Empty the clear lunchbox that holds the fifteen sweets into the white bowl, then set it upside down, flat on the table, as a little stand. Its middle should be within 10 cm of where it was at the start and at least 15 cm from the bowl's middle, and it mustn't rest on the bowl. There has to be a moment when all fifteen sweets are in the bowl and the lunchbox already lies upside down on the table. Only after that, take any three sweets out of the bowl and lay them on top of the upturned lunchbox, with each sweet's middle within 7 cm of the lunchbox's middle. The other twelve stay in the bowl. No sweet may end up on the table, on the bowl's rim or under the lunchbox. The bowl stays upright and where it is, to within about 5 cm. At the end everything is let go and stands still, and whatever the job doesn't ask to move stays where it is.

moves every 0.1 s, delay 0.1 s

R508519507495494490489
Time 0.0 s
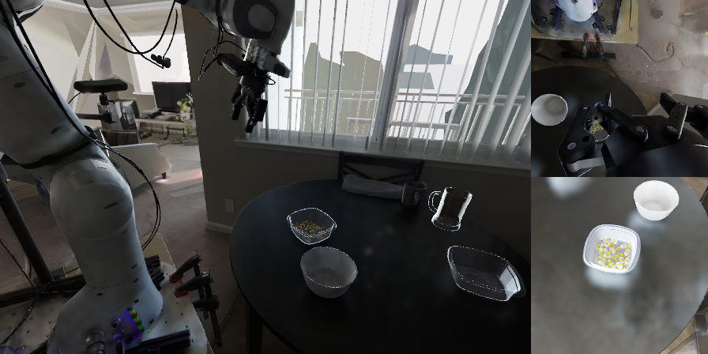C524 R481544429467594504448478582085e416470346

R516538514491488480489
R516550521489486476479
R518547517490487477488
R522543514490487477478
R519544516489487476487
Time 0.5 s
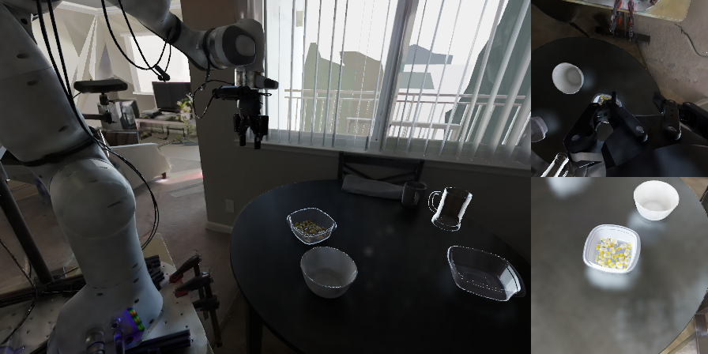C524 R491565437508598483428517567062e419470353

R518546518490487476478
R520544517490486477485
R520545516490487478477
R519547517491488478483
R517549516492488479491
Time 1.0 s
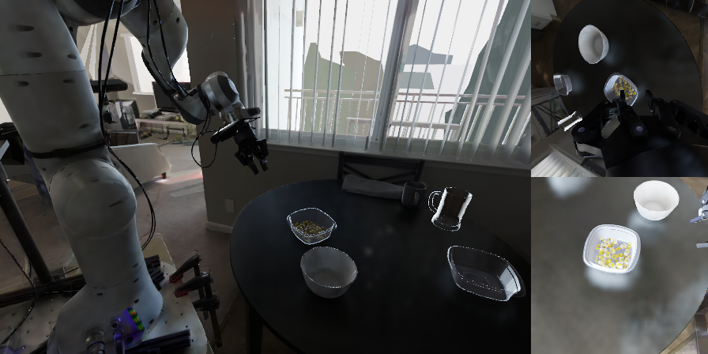C524 R500590446552581474430559540029e430474369

R517551515492488479500
R516552515492489480500
R515554516493490481500
R514548513494491484500
R512541512495492486500
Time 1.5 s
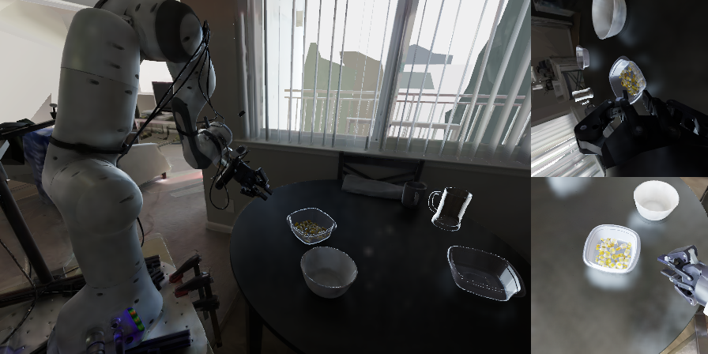C524 R506618452581554477448584517029e445487391

R510531510496494489500
R508527509496495491500
R505514505498497495500
R502503503
R501495501
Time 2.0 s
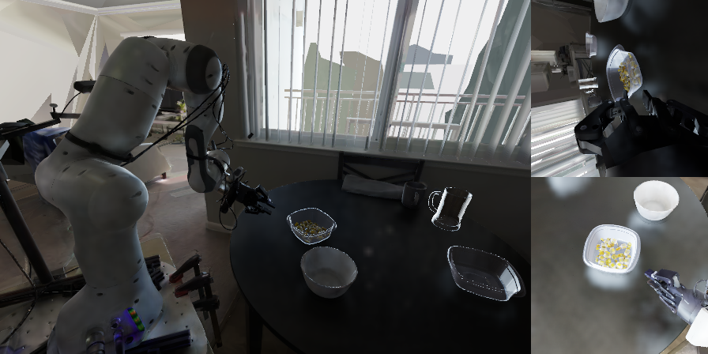C524 R509630455589542481459591509029e449500404

R500497500
hold
hold
hold
R513511499500500496500
R526523498499500492500
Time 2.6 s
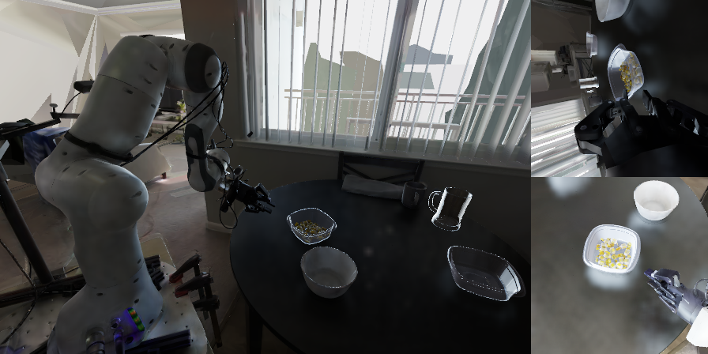C524 R511629455589541481460591509029e450502405

R533530498498500491500
R530525500498500493500
R525509501499500496500
R522504498
R518503497
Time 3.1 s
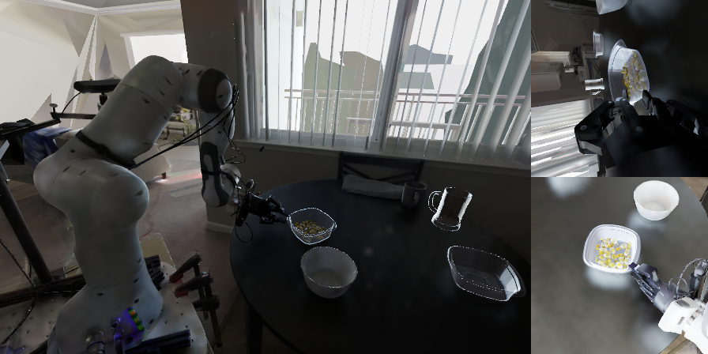C524 R526639453593531479470595507029e454512411

R516503498
R508502500500499500472
R503501502500499499472
R500500501500499499475
R500500501500500499484
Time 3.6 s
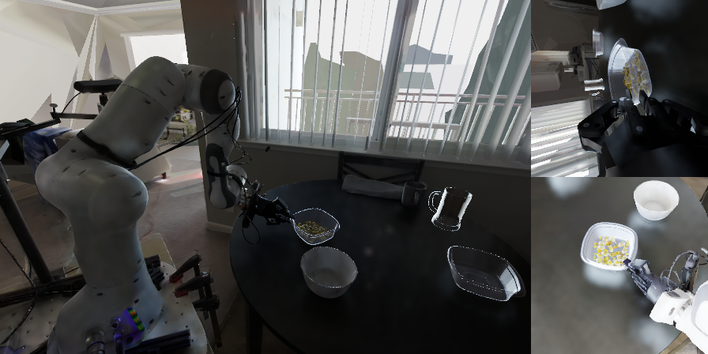C524 R530640453593531480470595507011e456512410

R500501500500500500489
R500501500500500500490
R500492500500500500490
R500482499
R500470495
R499466492
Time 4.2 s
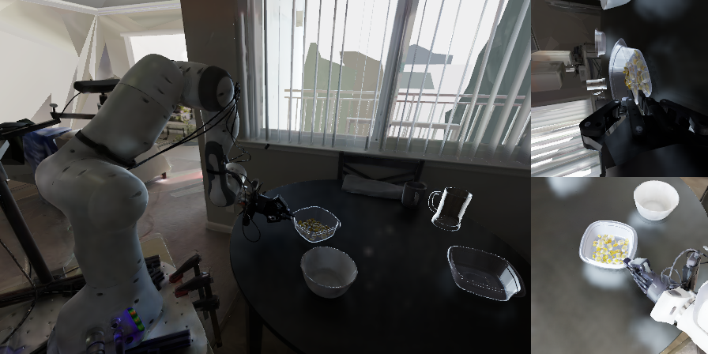C524 R530633452593531480470595507011e455509408

R499469489
R499473489
R499481491
R500487494
R500495497
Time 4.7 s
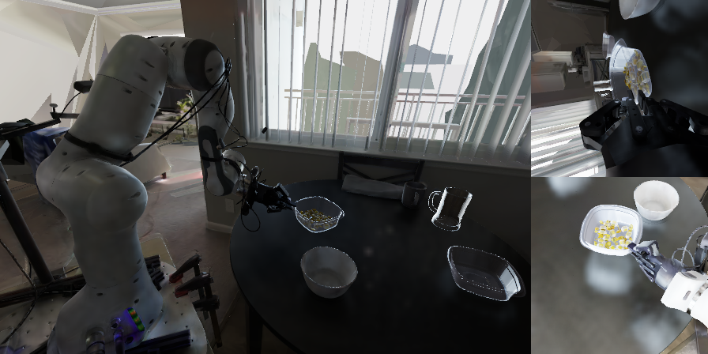C524 R530622448593531480470595507011e452499402

R500497499
R499498499
R499498500
R500498499
R500498500
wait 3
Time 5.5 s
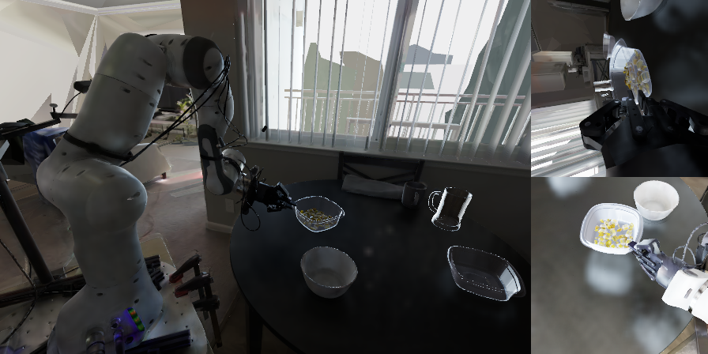C524 R530621448593531480470595507011e451496400

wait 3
R493489478493504502490
R486479456486507503490
R482473445484508506490
R483476448484508507490
R487481447483509509490
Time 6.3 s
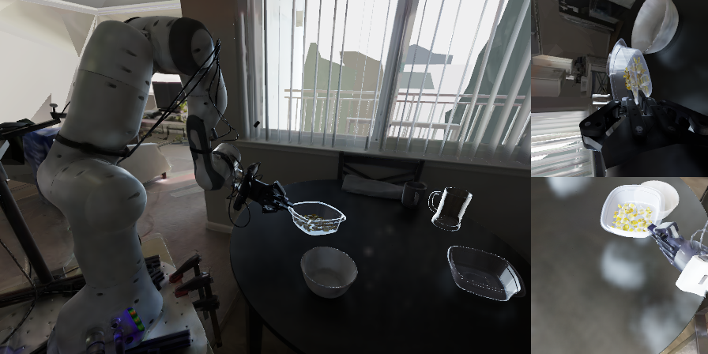C524 R524612427587531463462592488011e447489393

R487483448482508510490
R486485446482508512490
R487486445483509512490
R489490445482509513490
R491493445482509514490
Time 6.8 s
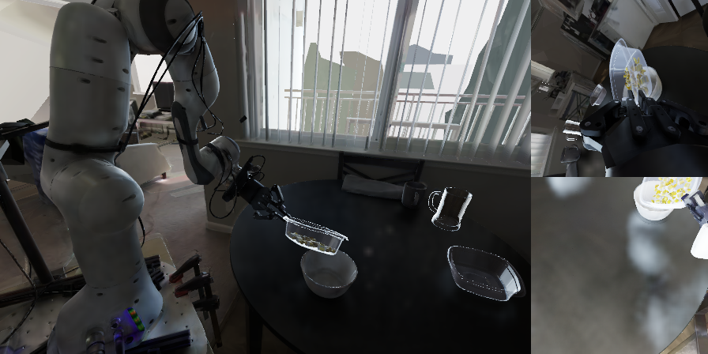C524 R517604397572531438440573467011e443481383

R495496453483508514490
R498496461483506514490
R503499479484502513490
R506502491485499513490
R510503503486497512490
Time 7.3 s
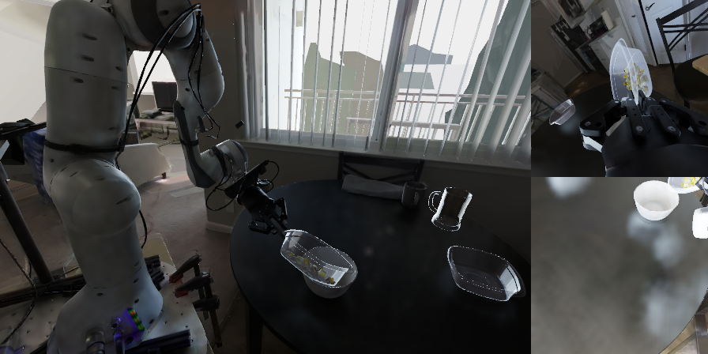C524 R517603379560526424422541453011e446481381

R512502506486496511490
R512503509486496511490
R511504510486496511490
R511505511486496511490
R511504511486497510490
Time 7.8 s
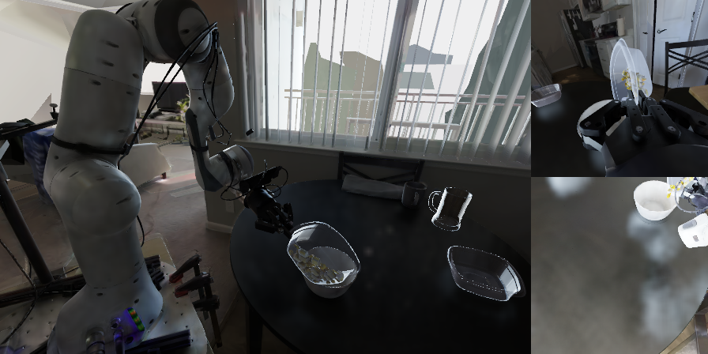C524 R522604383560519423420509440011e451487387

R511504512486498510490
R512505514485497510490
R512505515485497510490
R512505515485498509490
R514504518485499509490
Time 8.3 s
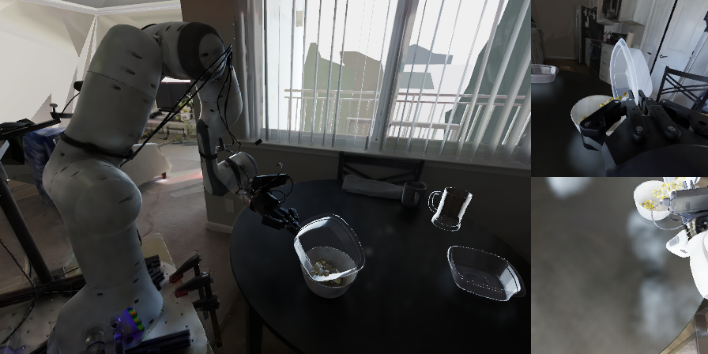C524 R526606389561509421425476439011e456495395

R514504519485499510490
R512505517487499508490
R510504514490499506490
R507503508494500503490
R504501505497500501490
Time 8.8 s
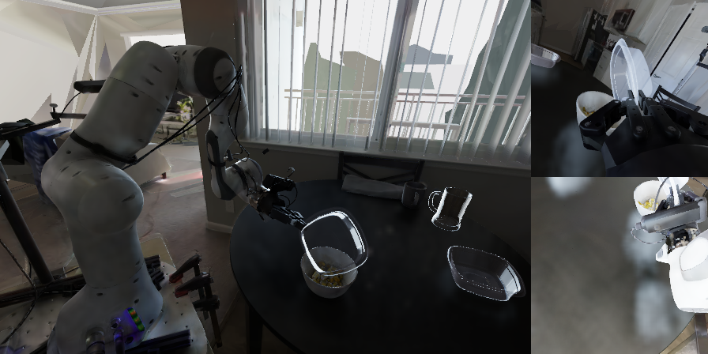C524 R531608396561501421430454445011e459503401

R502500502
R501501502
R501501501
R502501501
R502501501
R502502501
hold
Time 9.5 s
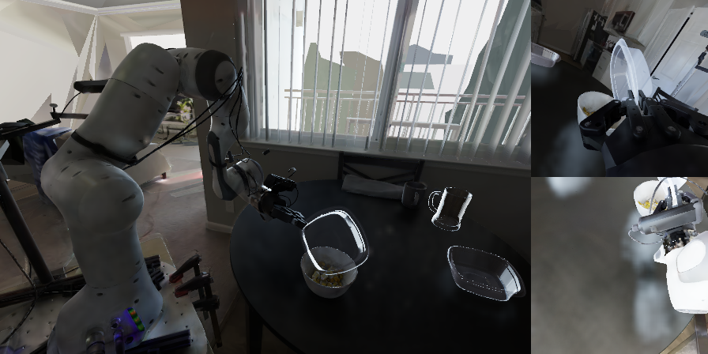C524 R532608397561500421430453446011e460504402

hold
hold
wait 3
R500497517495499510490
R501495535489498520490
R502491547487499523490
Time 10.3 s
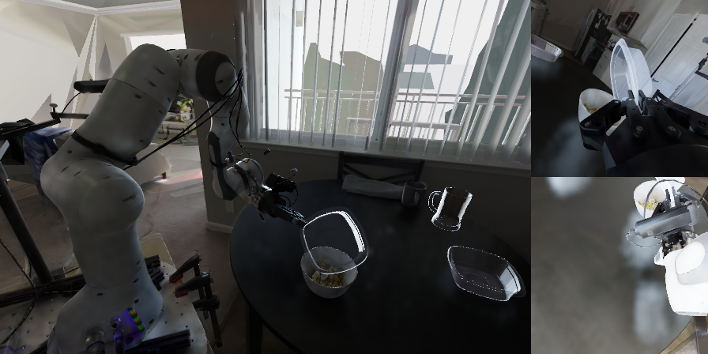C524 R532608404563503423440439449011e459506403

R501492542486500522490
R502496540486499522490
R501496541486499522490
R501498542487499521490
R502504542488500519490
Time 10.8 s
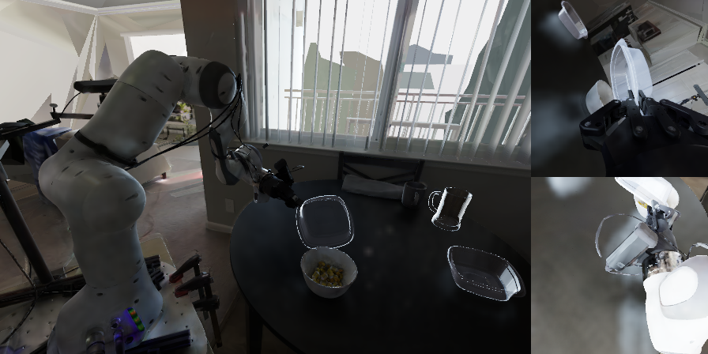C524 R533605427563509423473409468011e458512409

R502515541490500516490
R501522543491500514490
R501527544492500513490
R502527543493500512490
R503528537494500510490
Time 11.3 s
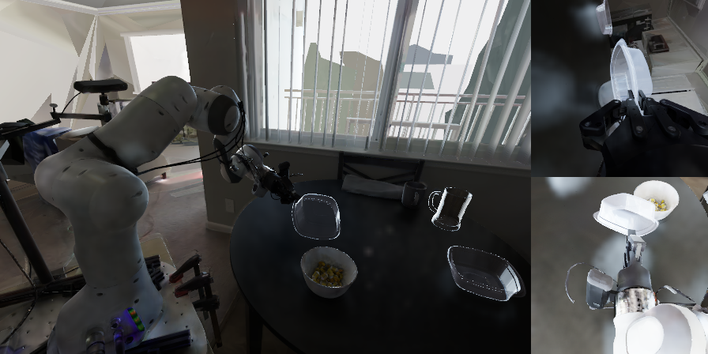C524 R534617449562513423500401483011e457532417

R502527531494501509490
R501526519496501505490
R502524511498501502490
R502520503
R502516501
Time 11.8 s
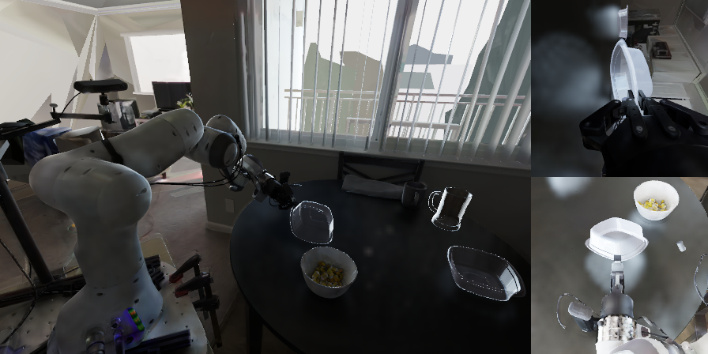C524 R534631458561513422508401489011e454553422

R500508501501500501514
R499503501502500502508
R500501501504500503521
R499503498505501504513
R500505497505501504526
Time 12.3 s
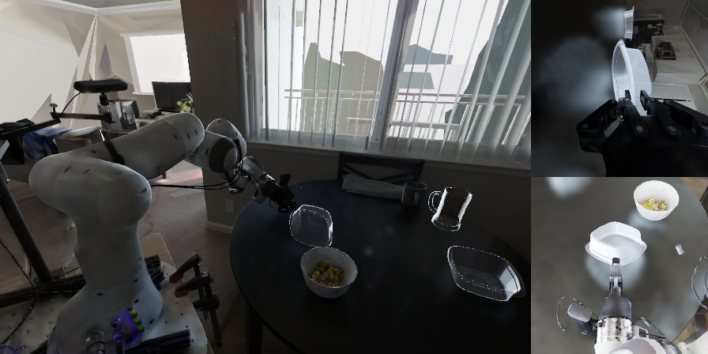C524 R534633459560519423512402485029e455554422

R501505496504501504517
R502506496504500504529
R502506494505500504523
R502506493505500504529
R503505492505501504520
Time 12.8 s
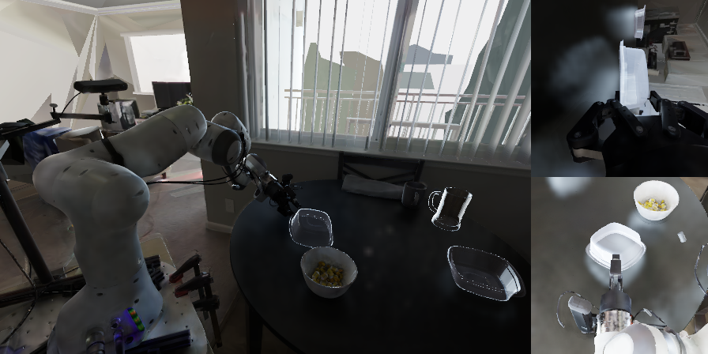C524 R535636457559529425518404477063e459548420

R504507493504501503522
R504506493503500503514
R501503496502500502511
R499500498501500501506
R498499500
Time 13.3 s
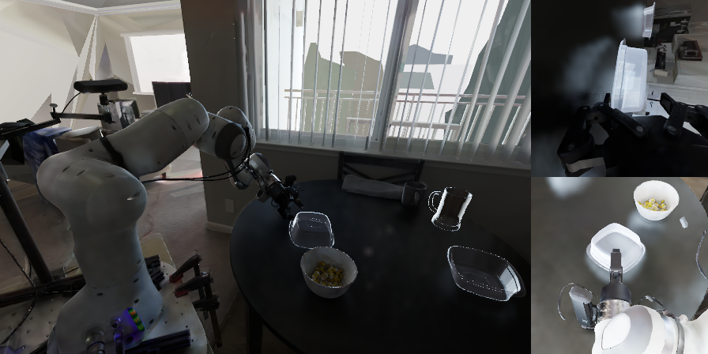C524 R537638455558534426521406473085e462543418

hold
hold
hold
hold
R493499508504501503500
R486498517508501506500
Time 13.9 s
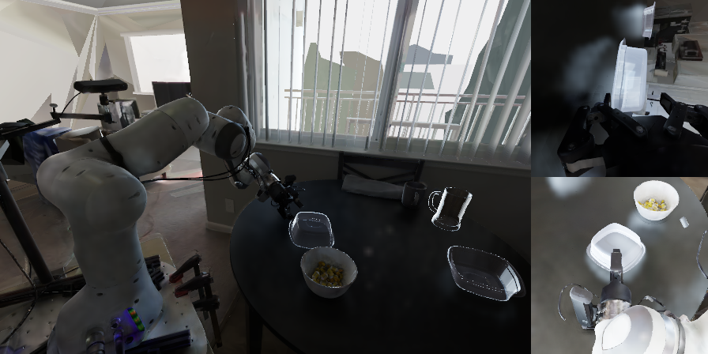C524 R536639456557536426523407471085e462541417

R486485517513505505500
R491475510514510503500
R498466499517516502500
R499461494519519500500
R500469477520520500489
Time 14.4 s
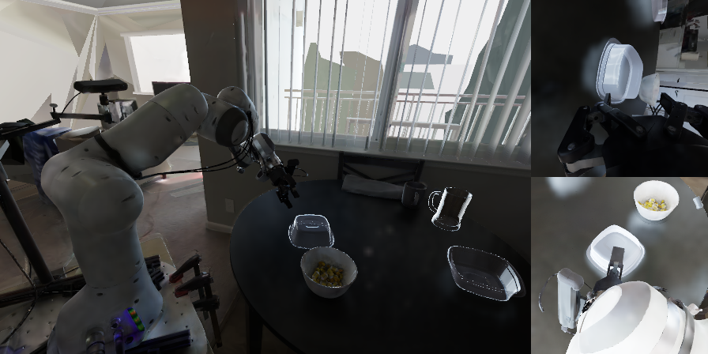C524 R532624460539560430516421441085e465526409

R500481463521520500489
R502496447521521500477
R503499443521520500486
R501499443520520499473
R501498444520520499482
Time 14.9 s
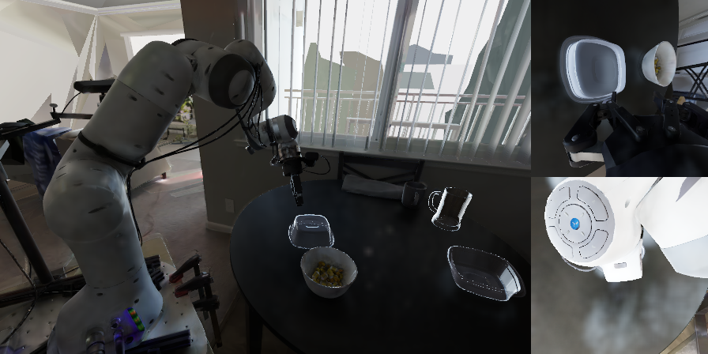C524 R534618435515584447485449415058e470500385

R501503444521520499483
R502506444521520499492
R502511442521520499491
R503512443521520499500
R503512446520519500495
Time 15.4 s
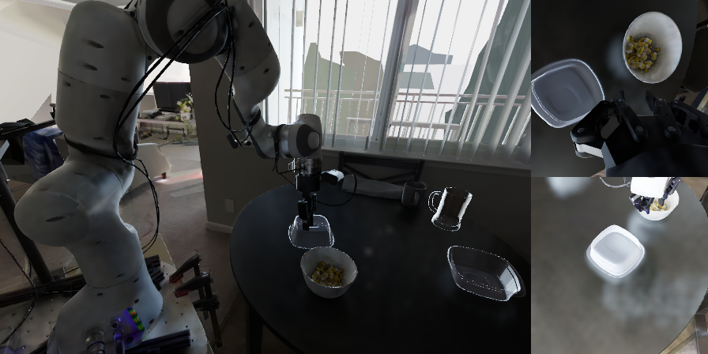C524 R537621404501598479450483415038e463484362

R503511449519518500500
R502507467514512499500
R501504480508506499500
R498500497503503500500
hold
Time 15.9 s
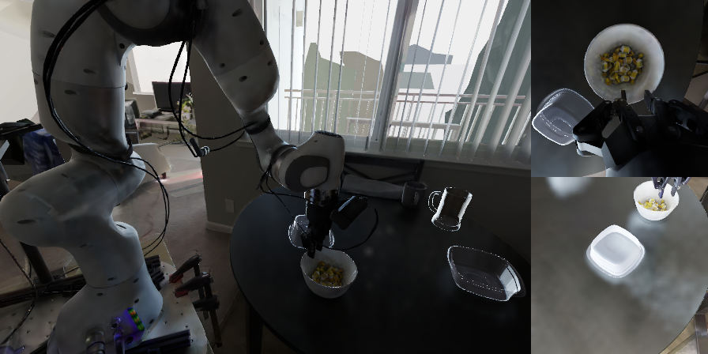C524 R538625388499600500433500426035e460480352

hold
hold
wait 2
R503504499502516499490
R505508499503532497490
R506511498503536497492
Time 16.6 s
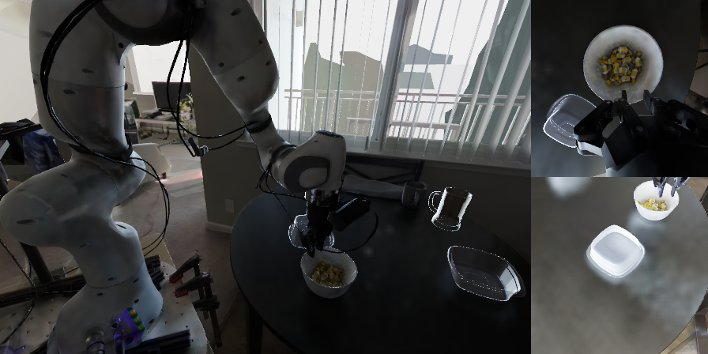C524 R539625387502600502417503444025e460480353

R505512500503536497500
R507510499503537497500
R506510497503537497500
R505511498503536497500
R506510498503536497500
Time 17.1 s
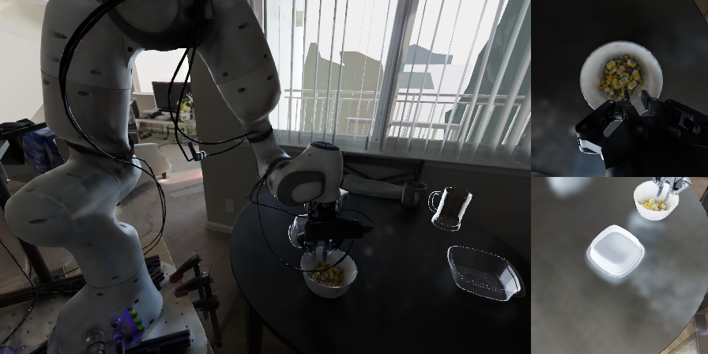C524 R542630386509599505401509512025e463482355

R506511499503536497500
R506511499503536497500
R505510498502535497500
R505509498502533498500
R504506499501522498500
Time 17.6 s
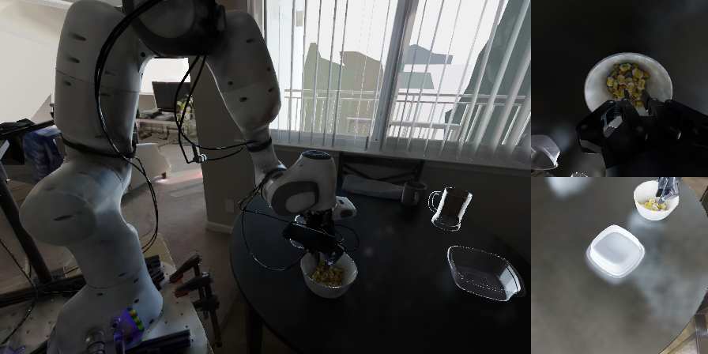C524 R544635385516599502432510572025e465484361

R504505499501512499500
R502503499500506499500
R502501499
hold
hold
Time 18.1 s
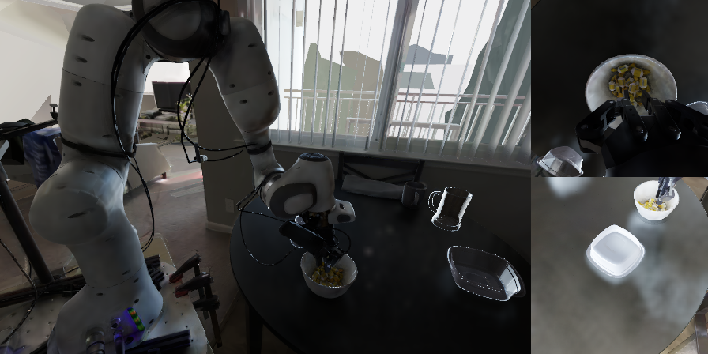C524 R545636384517598500440510579025e465485364

hold
hold
hold
R500509499
R500518498
R501518498
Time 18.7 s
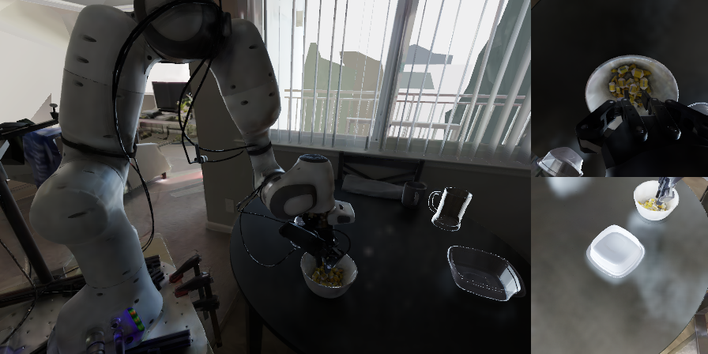C524 R544639384517598500440511579025e467486365

R503512499
R503506501
R502508501
R502510501
R502509500
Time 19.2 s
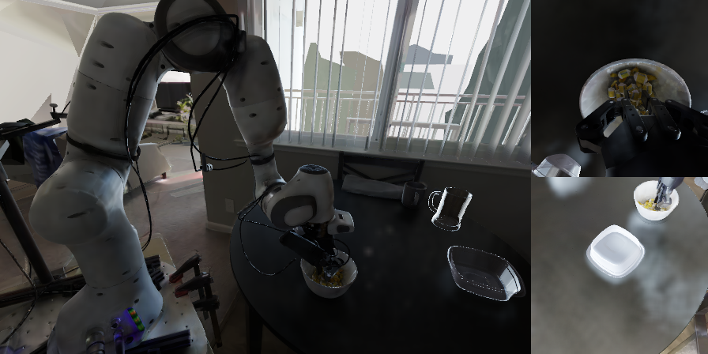C524 R546645383518598500440511579025e471490366

R502505500501500500476
R501502501501500500476
R500501501500499500478
R500501501500499500487
R500501500500500500487
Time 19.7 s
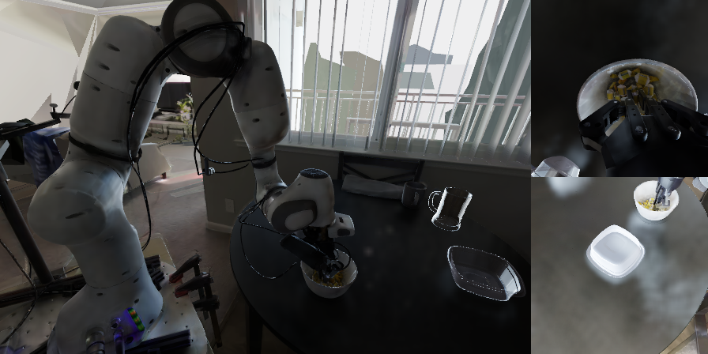C524 R546646384518598500439511579014e472491366

R500500499500500500487
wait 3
R498491500
R497481500
R494467501500499501490
R493460502500497502490
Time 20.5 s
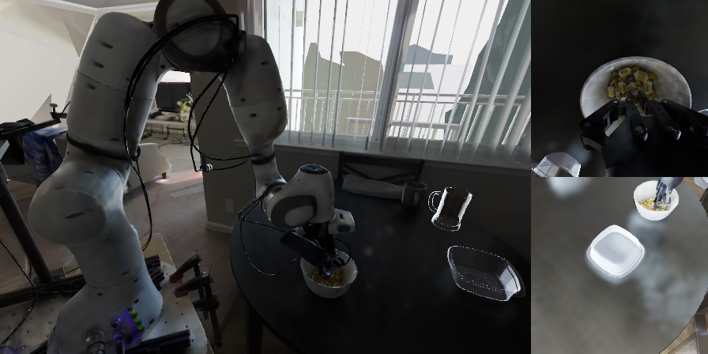C524 R545639384518598501439511579014e469488365

R498467508499489505490
R504477513498482508490
R511485516498479510490
R513485518498477510490
R509489514499483507490
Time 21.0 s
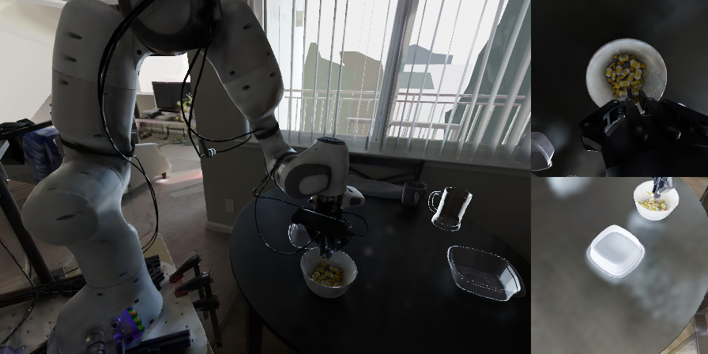C524 R548627391505600501416503554014e463483361

R506492510499489505490
R501497503499494503490
hold
hold
hold
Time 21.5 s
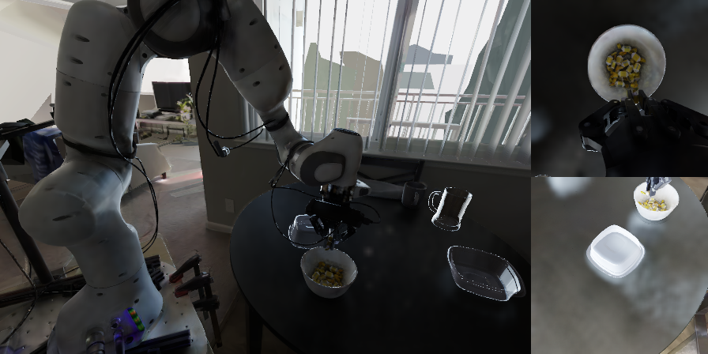C524 R549625394500600500411500545014e465484361

hold
hold
hold
R495500528
R491501557
R489501576
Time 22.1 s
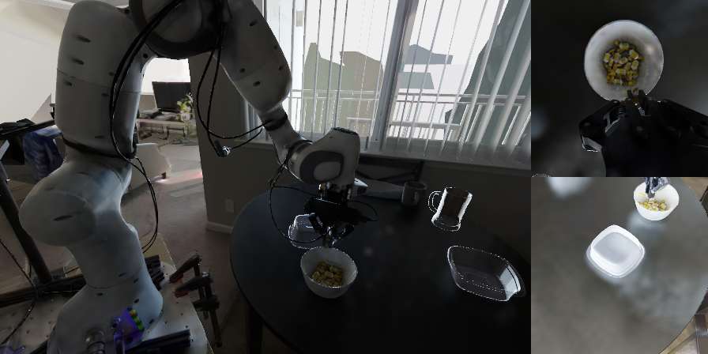C524 R547624405500600500411500545014e465485364

R492502569
R495502560
R493503563
R493510557
R496517546
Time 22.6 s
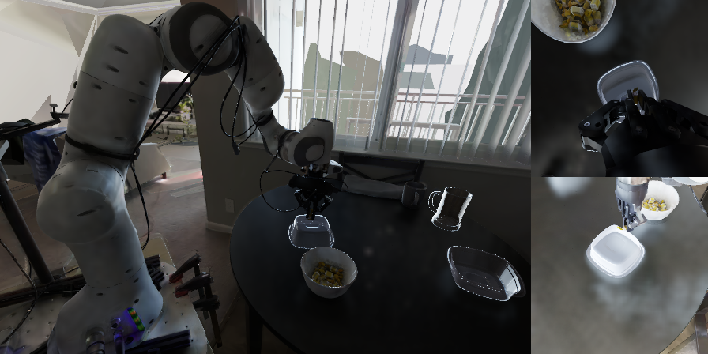C524 R541626440500600500411500545014e468492377

R500521527
R501519518
R501509506500500499521
R502503501500500499521
R501499499500500500521
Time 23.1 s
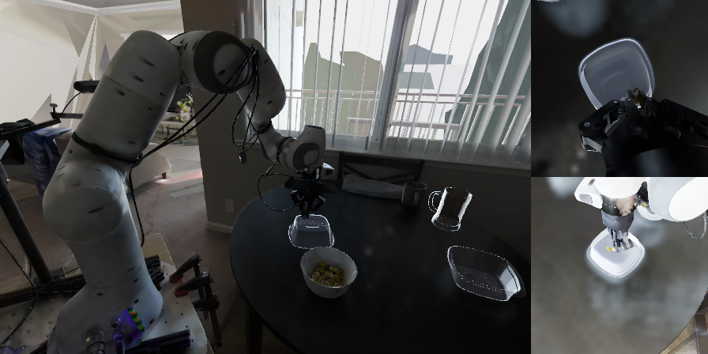C524 R541634449500600500411500545022e471498383

R500499499500500500512
hold
hold
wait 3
R501487494500496499500
R502474488499492498500
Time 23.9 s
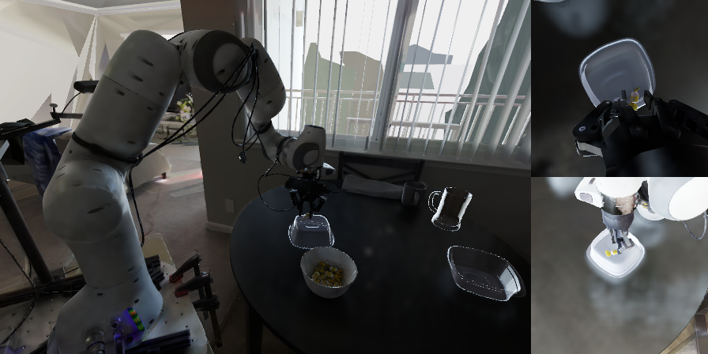C524 R541633448500600501410500543034e470496381

R503474469498481496500
R504486456498471495500
R505500447499466494490
R506501446499464494490
R504501448499464494493
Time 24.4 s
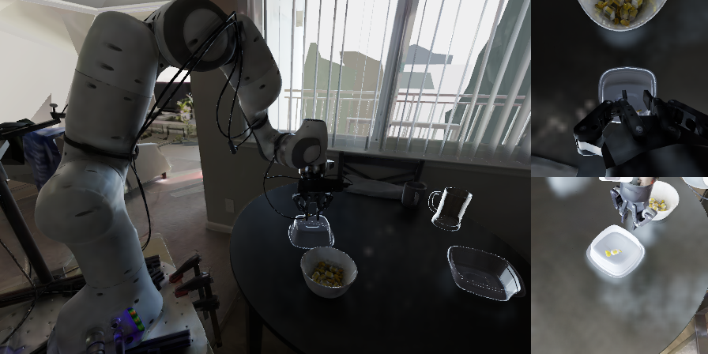C524 R544625426510600500401510490024e465487371

R505502448499464493500
R506504448499464493500
R505504449499464493500
R505507453499467494500
R505512456499470495500
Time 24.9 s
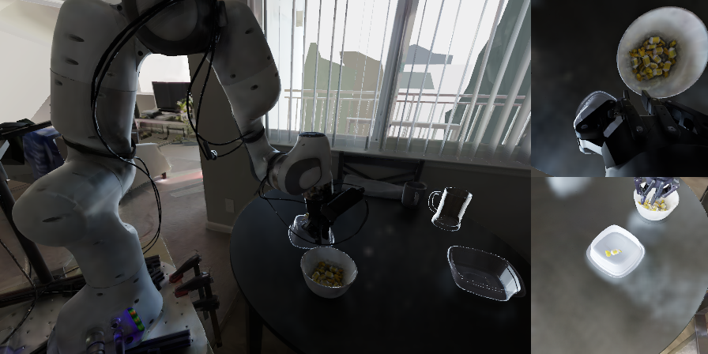C524 R547627398520598507431519430025e465484358

R504521468499477496500
R504529477500484497500
R502525490500491498500
R503515494501496499500
R504503498
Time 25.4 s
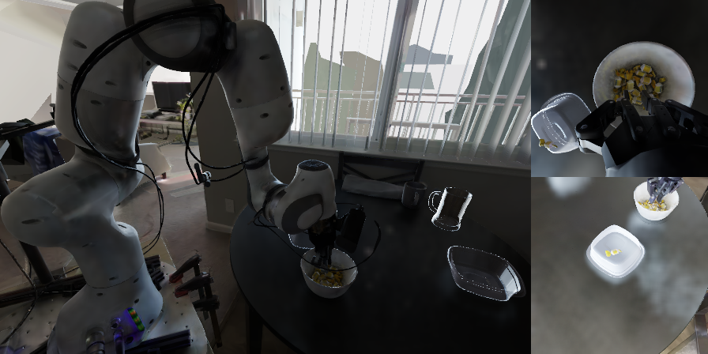C524 R548638386522597512453521414025e472488350

hold
hold
R501501502
R501501502
hold
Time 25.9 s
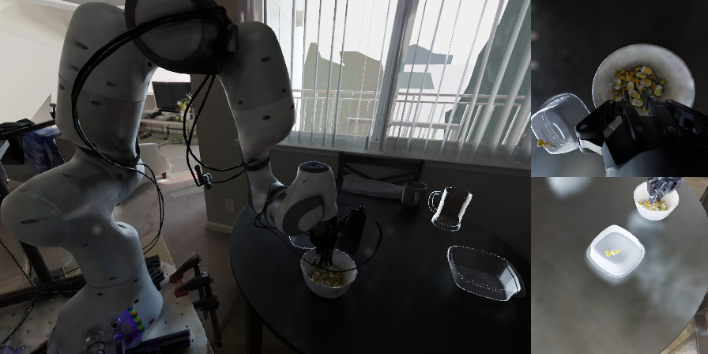C524 R548638386522597512454521414025e473489350

hold
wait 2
R504505502
R507511504
R507513504
R504511503
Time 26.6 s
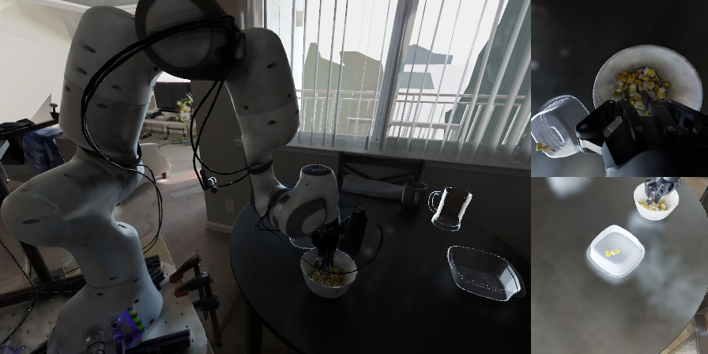C524 R550642388521597512454521414025e475491351

R502508500
R503508500
R503509501
R503508502
R502505501499500500476
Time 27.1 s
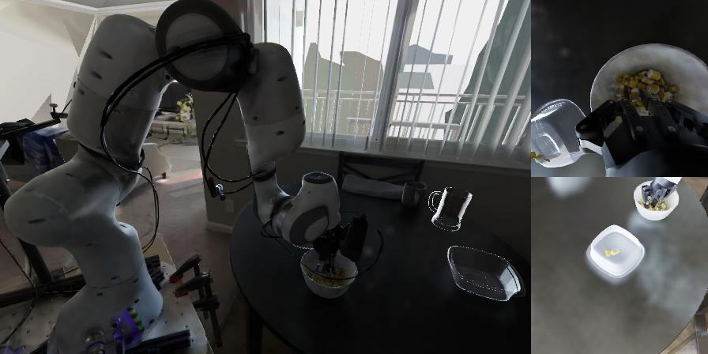C524 R551646388521597512454521414025e478494352

R501502500499500500476
R500501500500500500478
R500500500500500499487
R500500500500500499487
R499500500500500500487
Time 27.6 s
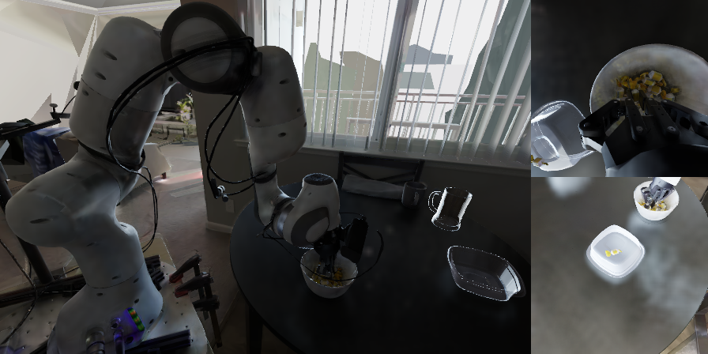C524 R552646388522597512454521414014e479495353

hold
hold
R497490499
R495480498
R491466496500502501490
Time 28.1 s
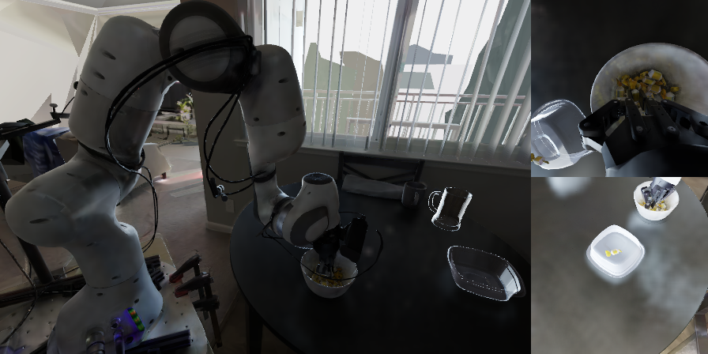C524 R551643388522597512454521414014e476492353

R489461495499504502490
R486468500498511507490
R484477505497519511490
R485483510497522513490
R487482508497522513490
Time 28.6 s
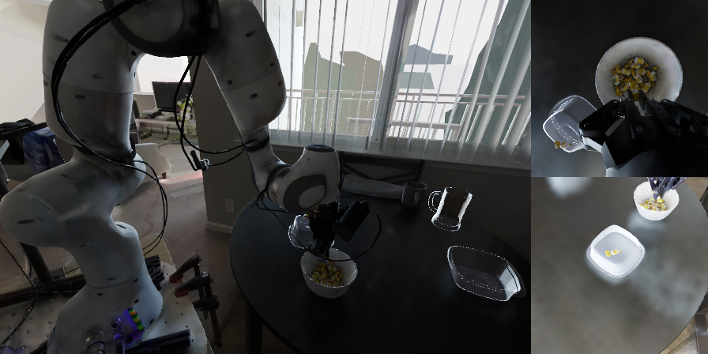C524 R544629389510599504431510429014e465483351

R490486505498517510490
R493489504498512507490
R496496502499505503490
R499498500
hold
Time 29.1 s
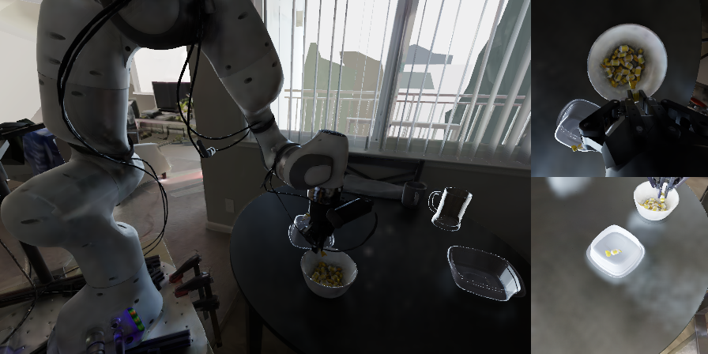C524 R540625391500600500418500442014e462481354

hold
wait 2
R506500528500515500490
R513502556500530500490
R516504574499533500490
R518505566499533501490
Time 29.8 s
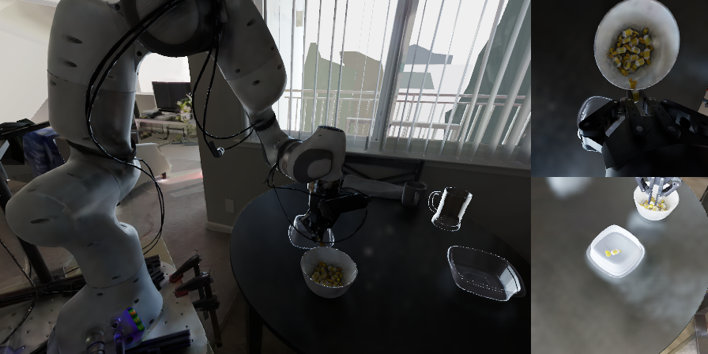C524 R543625411500600501403500474014e466485360

R519505557499532500490
R518506561499530500490
R514513555499521500490
R513518545499512501490
R511521525499506500490
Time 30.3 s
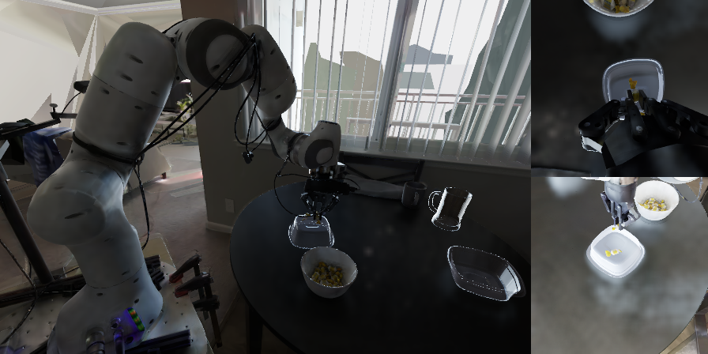C524 R550630440500600501402500519014e475496375

R508519516
R503510506499500500521
R502503501500500500521
R502500498500500500521
R500500500500500500512
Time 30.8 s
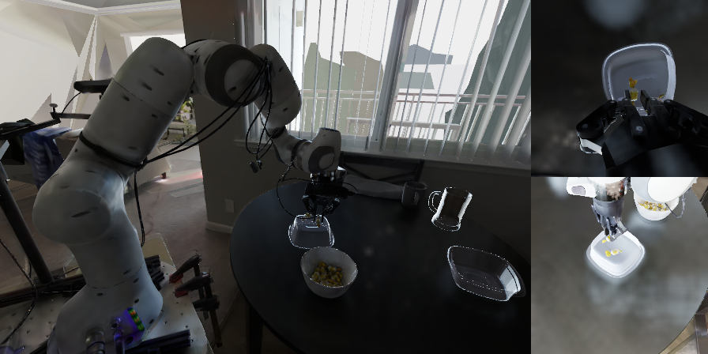C524 R552635443500600500402500521030e478503379

hold
hold
hold
hold
R501487493499502500500
R501473486499504500500
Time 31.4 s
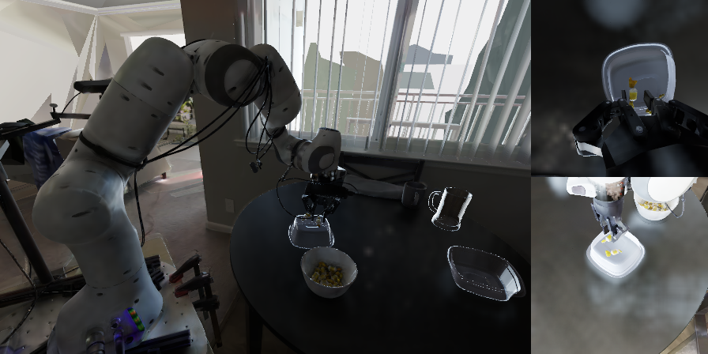C524 R552634443500600500402500522034e477501378

R500471465497509500500
R499482450496513500500
R500497439495515499490
R501501439495516498490
R500502439494517499493
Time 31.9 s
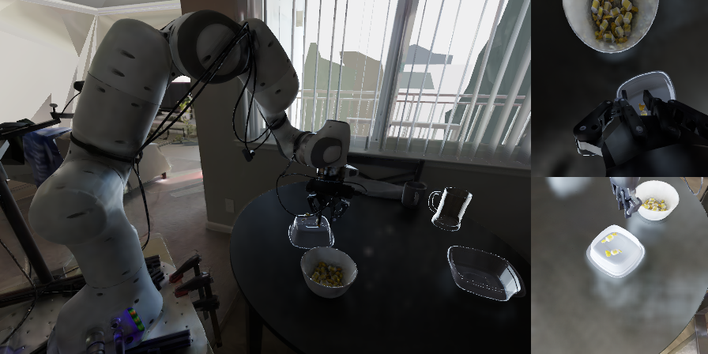C524 R553626417500600492411503545024e472492371

R500503439494517499500
R502510445495515499500
R501515451495513499500
R500526467497508499500
R502532478498504499500
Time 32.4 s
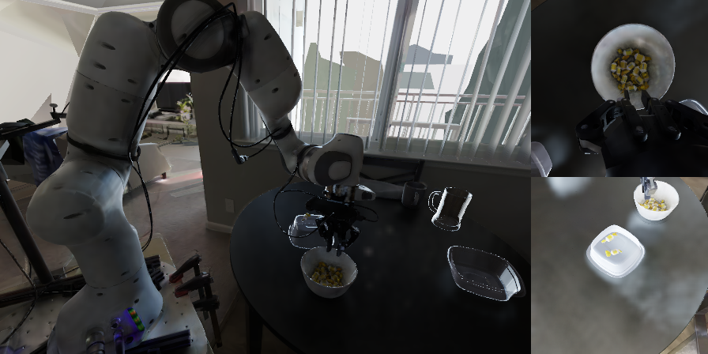C524 R554632389498599484425509566025e471490367

R502526488
R502515492499502500500
R502502498
hold
hold
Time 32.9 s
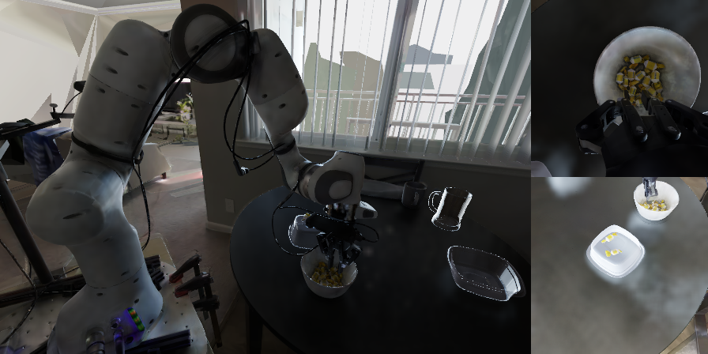C524 R554639386498599483428510568025e475494367

hold
hold
hold
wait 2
R499507498
R498514497
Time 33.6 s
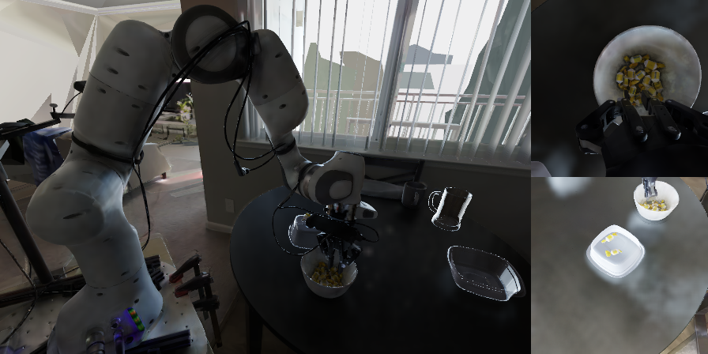C524 R554640386497598483427510568025e476495367

R499515498
R500511498
R501507498
R501508498
R501510499
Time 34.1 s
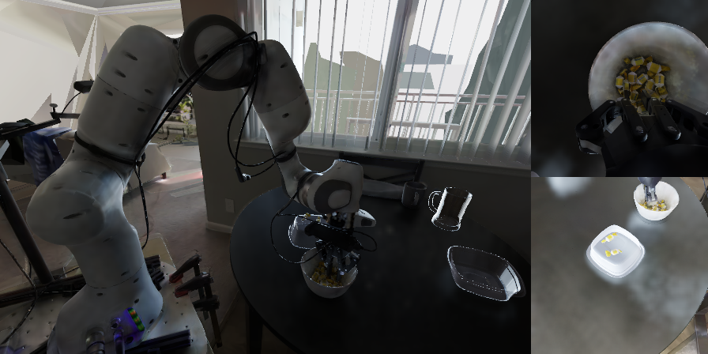C524 R553646384497598483428510568025e478497368

R501509499
R500506499500499499476
R499506499500500500476
R497506499500500500478
R495507500500500501487
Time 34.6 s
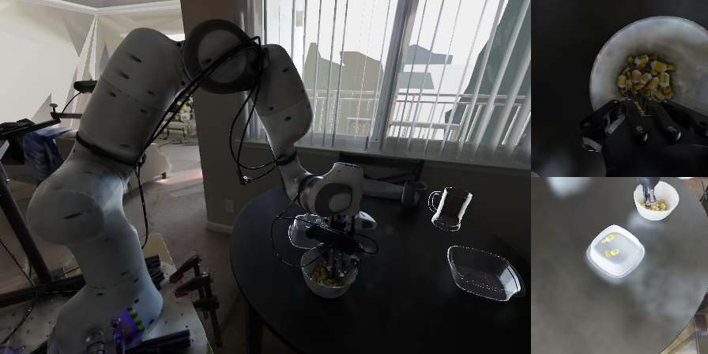C524 R554647384498598482427511568011e479498368

R496506500501500500490
R496506500501500500490
R496506500500500501490
R496506500
R496506500
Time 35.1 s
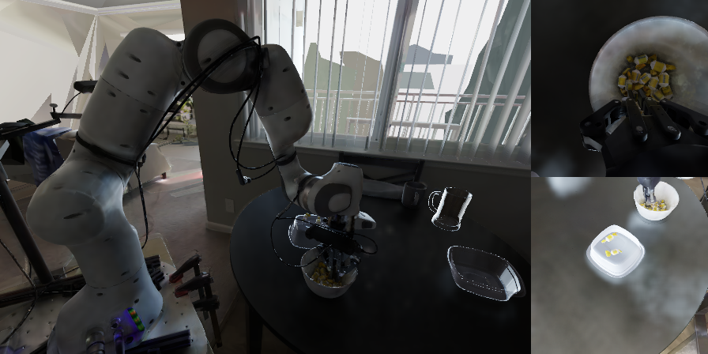C524 R554647384498598482427511568011e479498368

R496506500
R496506500
R496496502
R497485504
R496467508502498500490
R496455510504495500490
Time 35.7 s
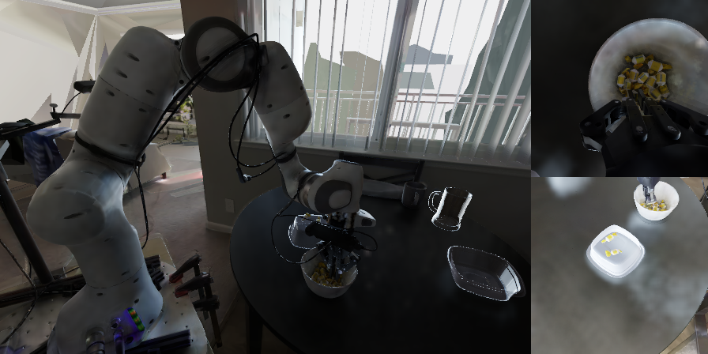C524 R555641386499599483427511567011e476495367

R489459513508487501490
R487468516512481501490
R488479514512484500490
R491483509509488500490
R495492506504494500490
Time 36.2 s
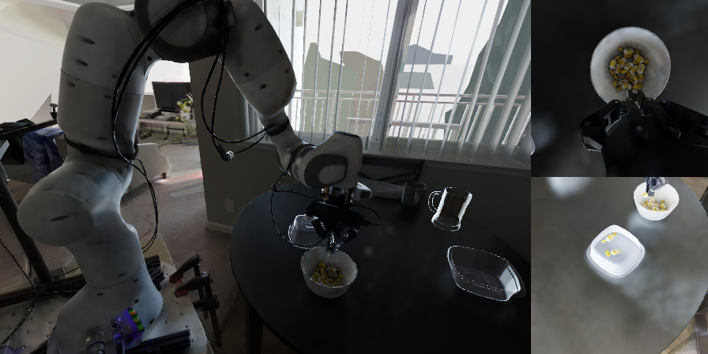C524 R550625393500600499411501546011e467485361

R498497503
R498501500
R499500499
hold
hold
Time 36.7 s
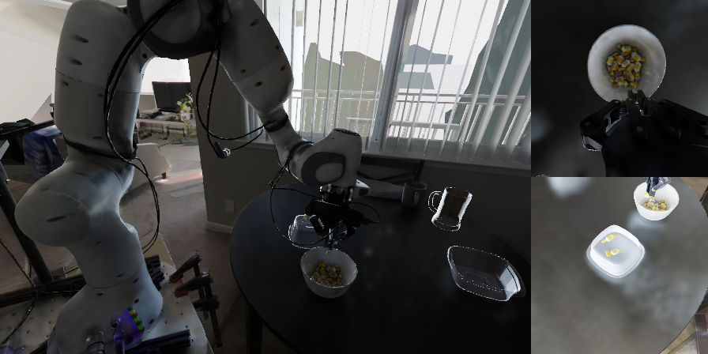C524 R549624394500600500411500546011e466485361

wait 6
R496502524
R492503548
R490504564
R493505558
R496506549
R495509549
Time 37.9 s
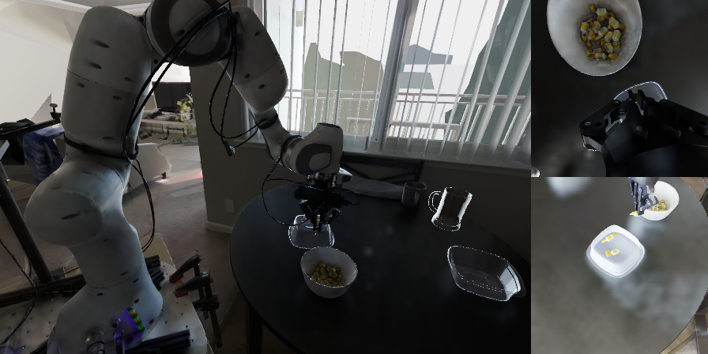C524 R544626421501600500411500545011e467488369

R495515542
R497519533
R500519519
R501516512
R501509504500500500524
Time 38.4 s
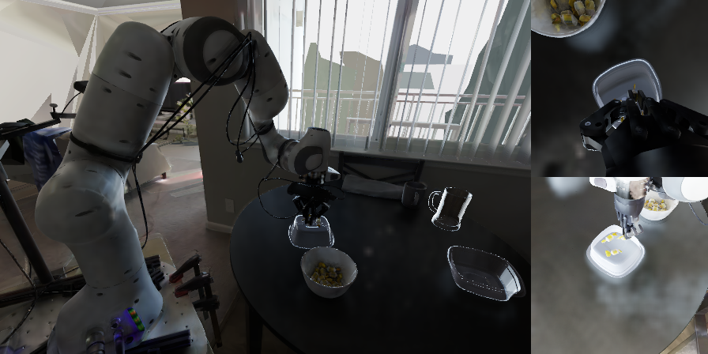C524 R542634437500600500411500546011e471494377

R501504501500500500524
R500505500500500500524
R501502500500500500515
R501501500500499500506
hold
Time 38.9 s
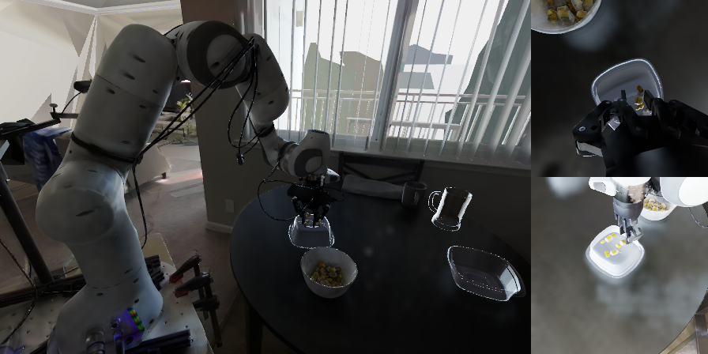C524 R542635437500600500411500545035e472495378

hold
hold
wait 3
R501485502
R502470503
R502456507500500501525
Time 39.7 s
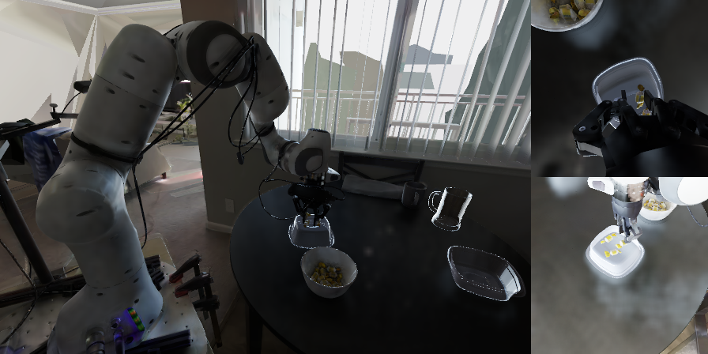C524 R543630438501600500411500545034e471494377

R502456509500500501525
R505461511500500500540
R506463511500500500537
R503472508500500501532
R501482505499500501523
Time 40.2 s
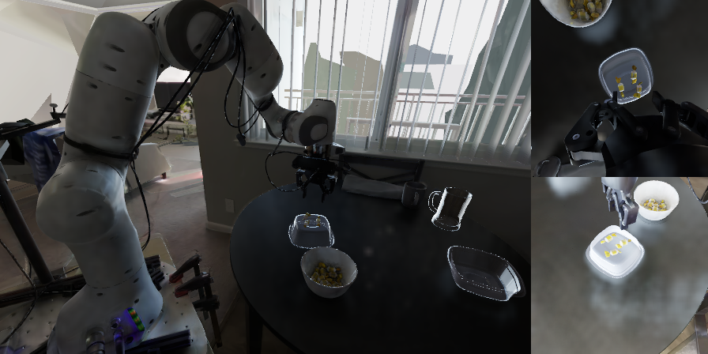C524 R546609443500600501411500545070e465489375

R500495501500500500515
R500499500500500500507
hold
hold
hold
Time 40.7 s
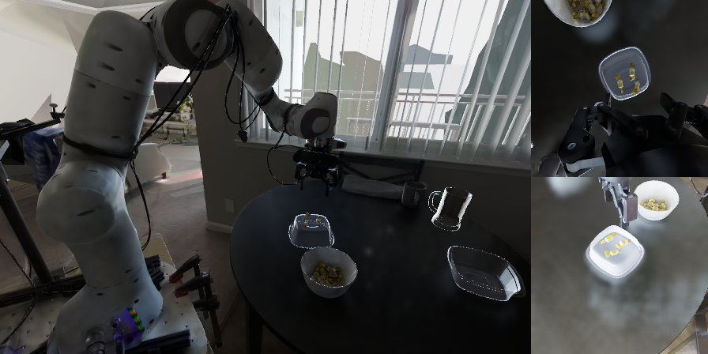C524 R546608444500600500411500545085e464488375

hold
hold
hold
hold
hold
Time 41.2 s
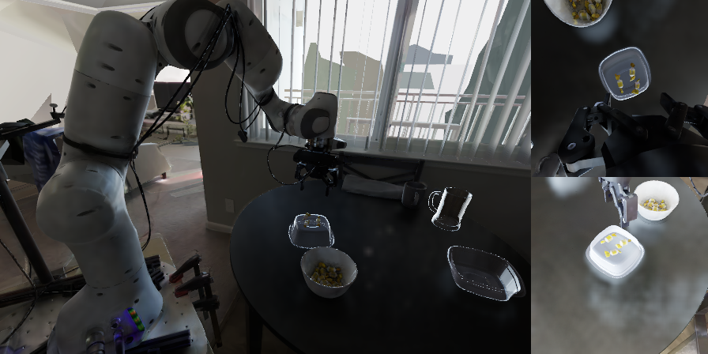C524 R546608444500600500411499545085e464488375

hold
hold
hold
hold
hold
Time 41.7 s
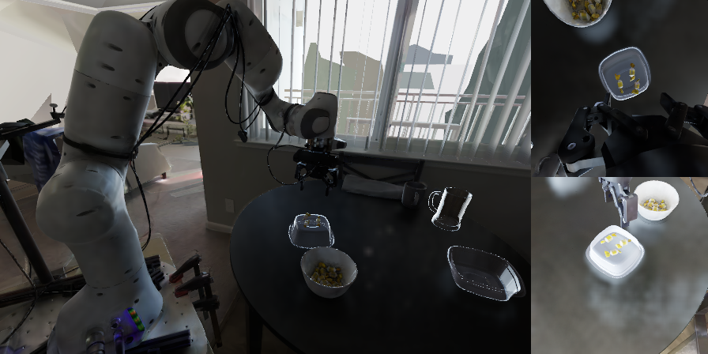C524 R546608444500600500411499545085e464488375

done
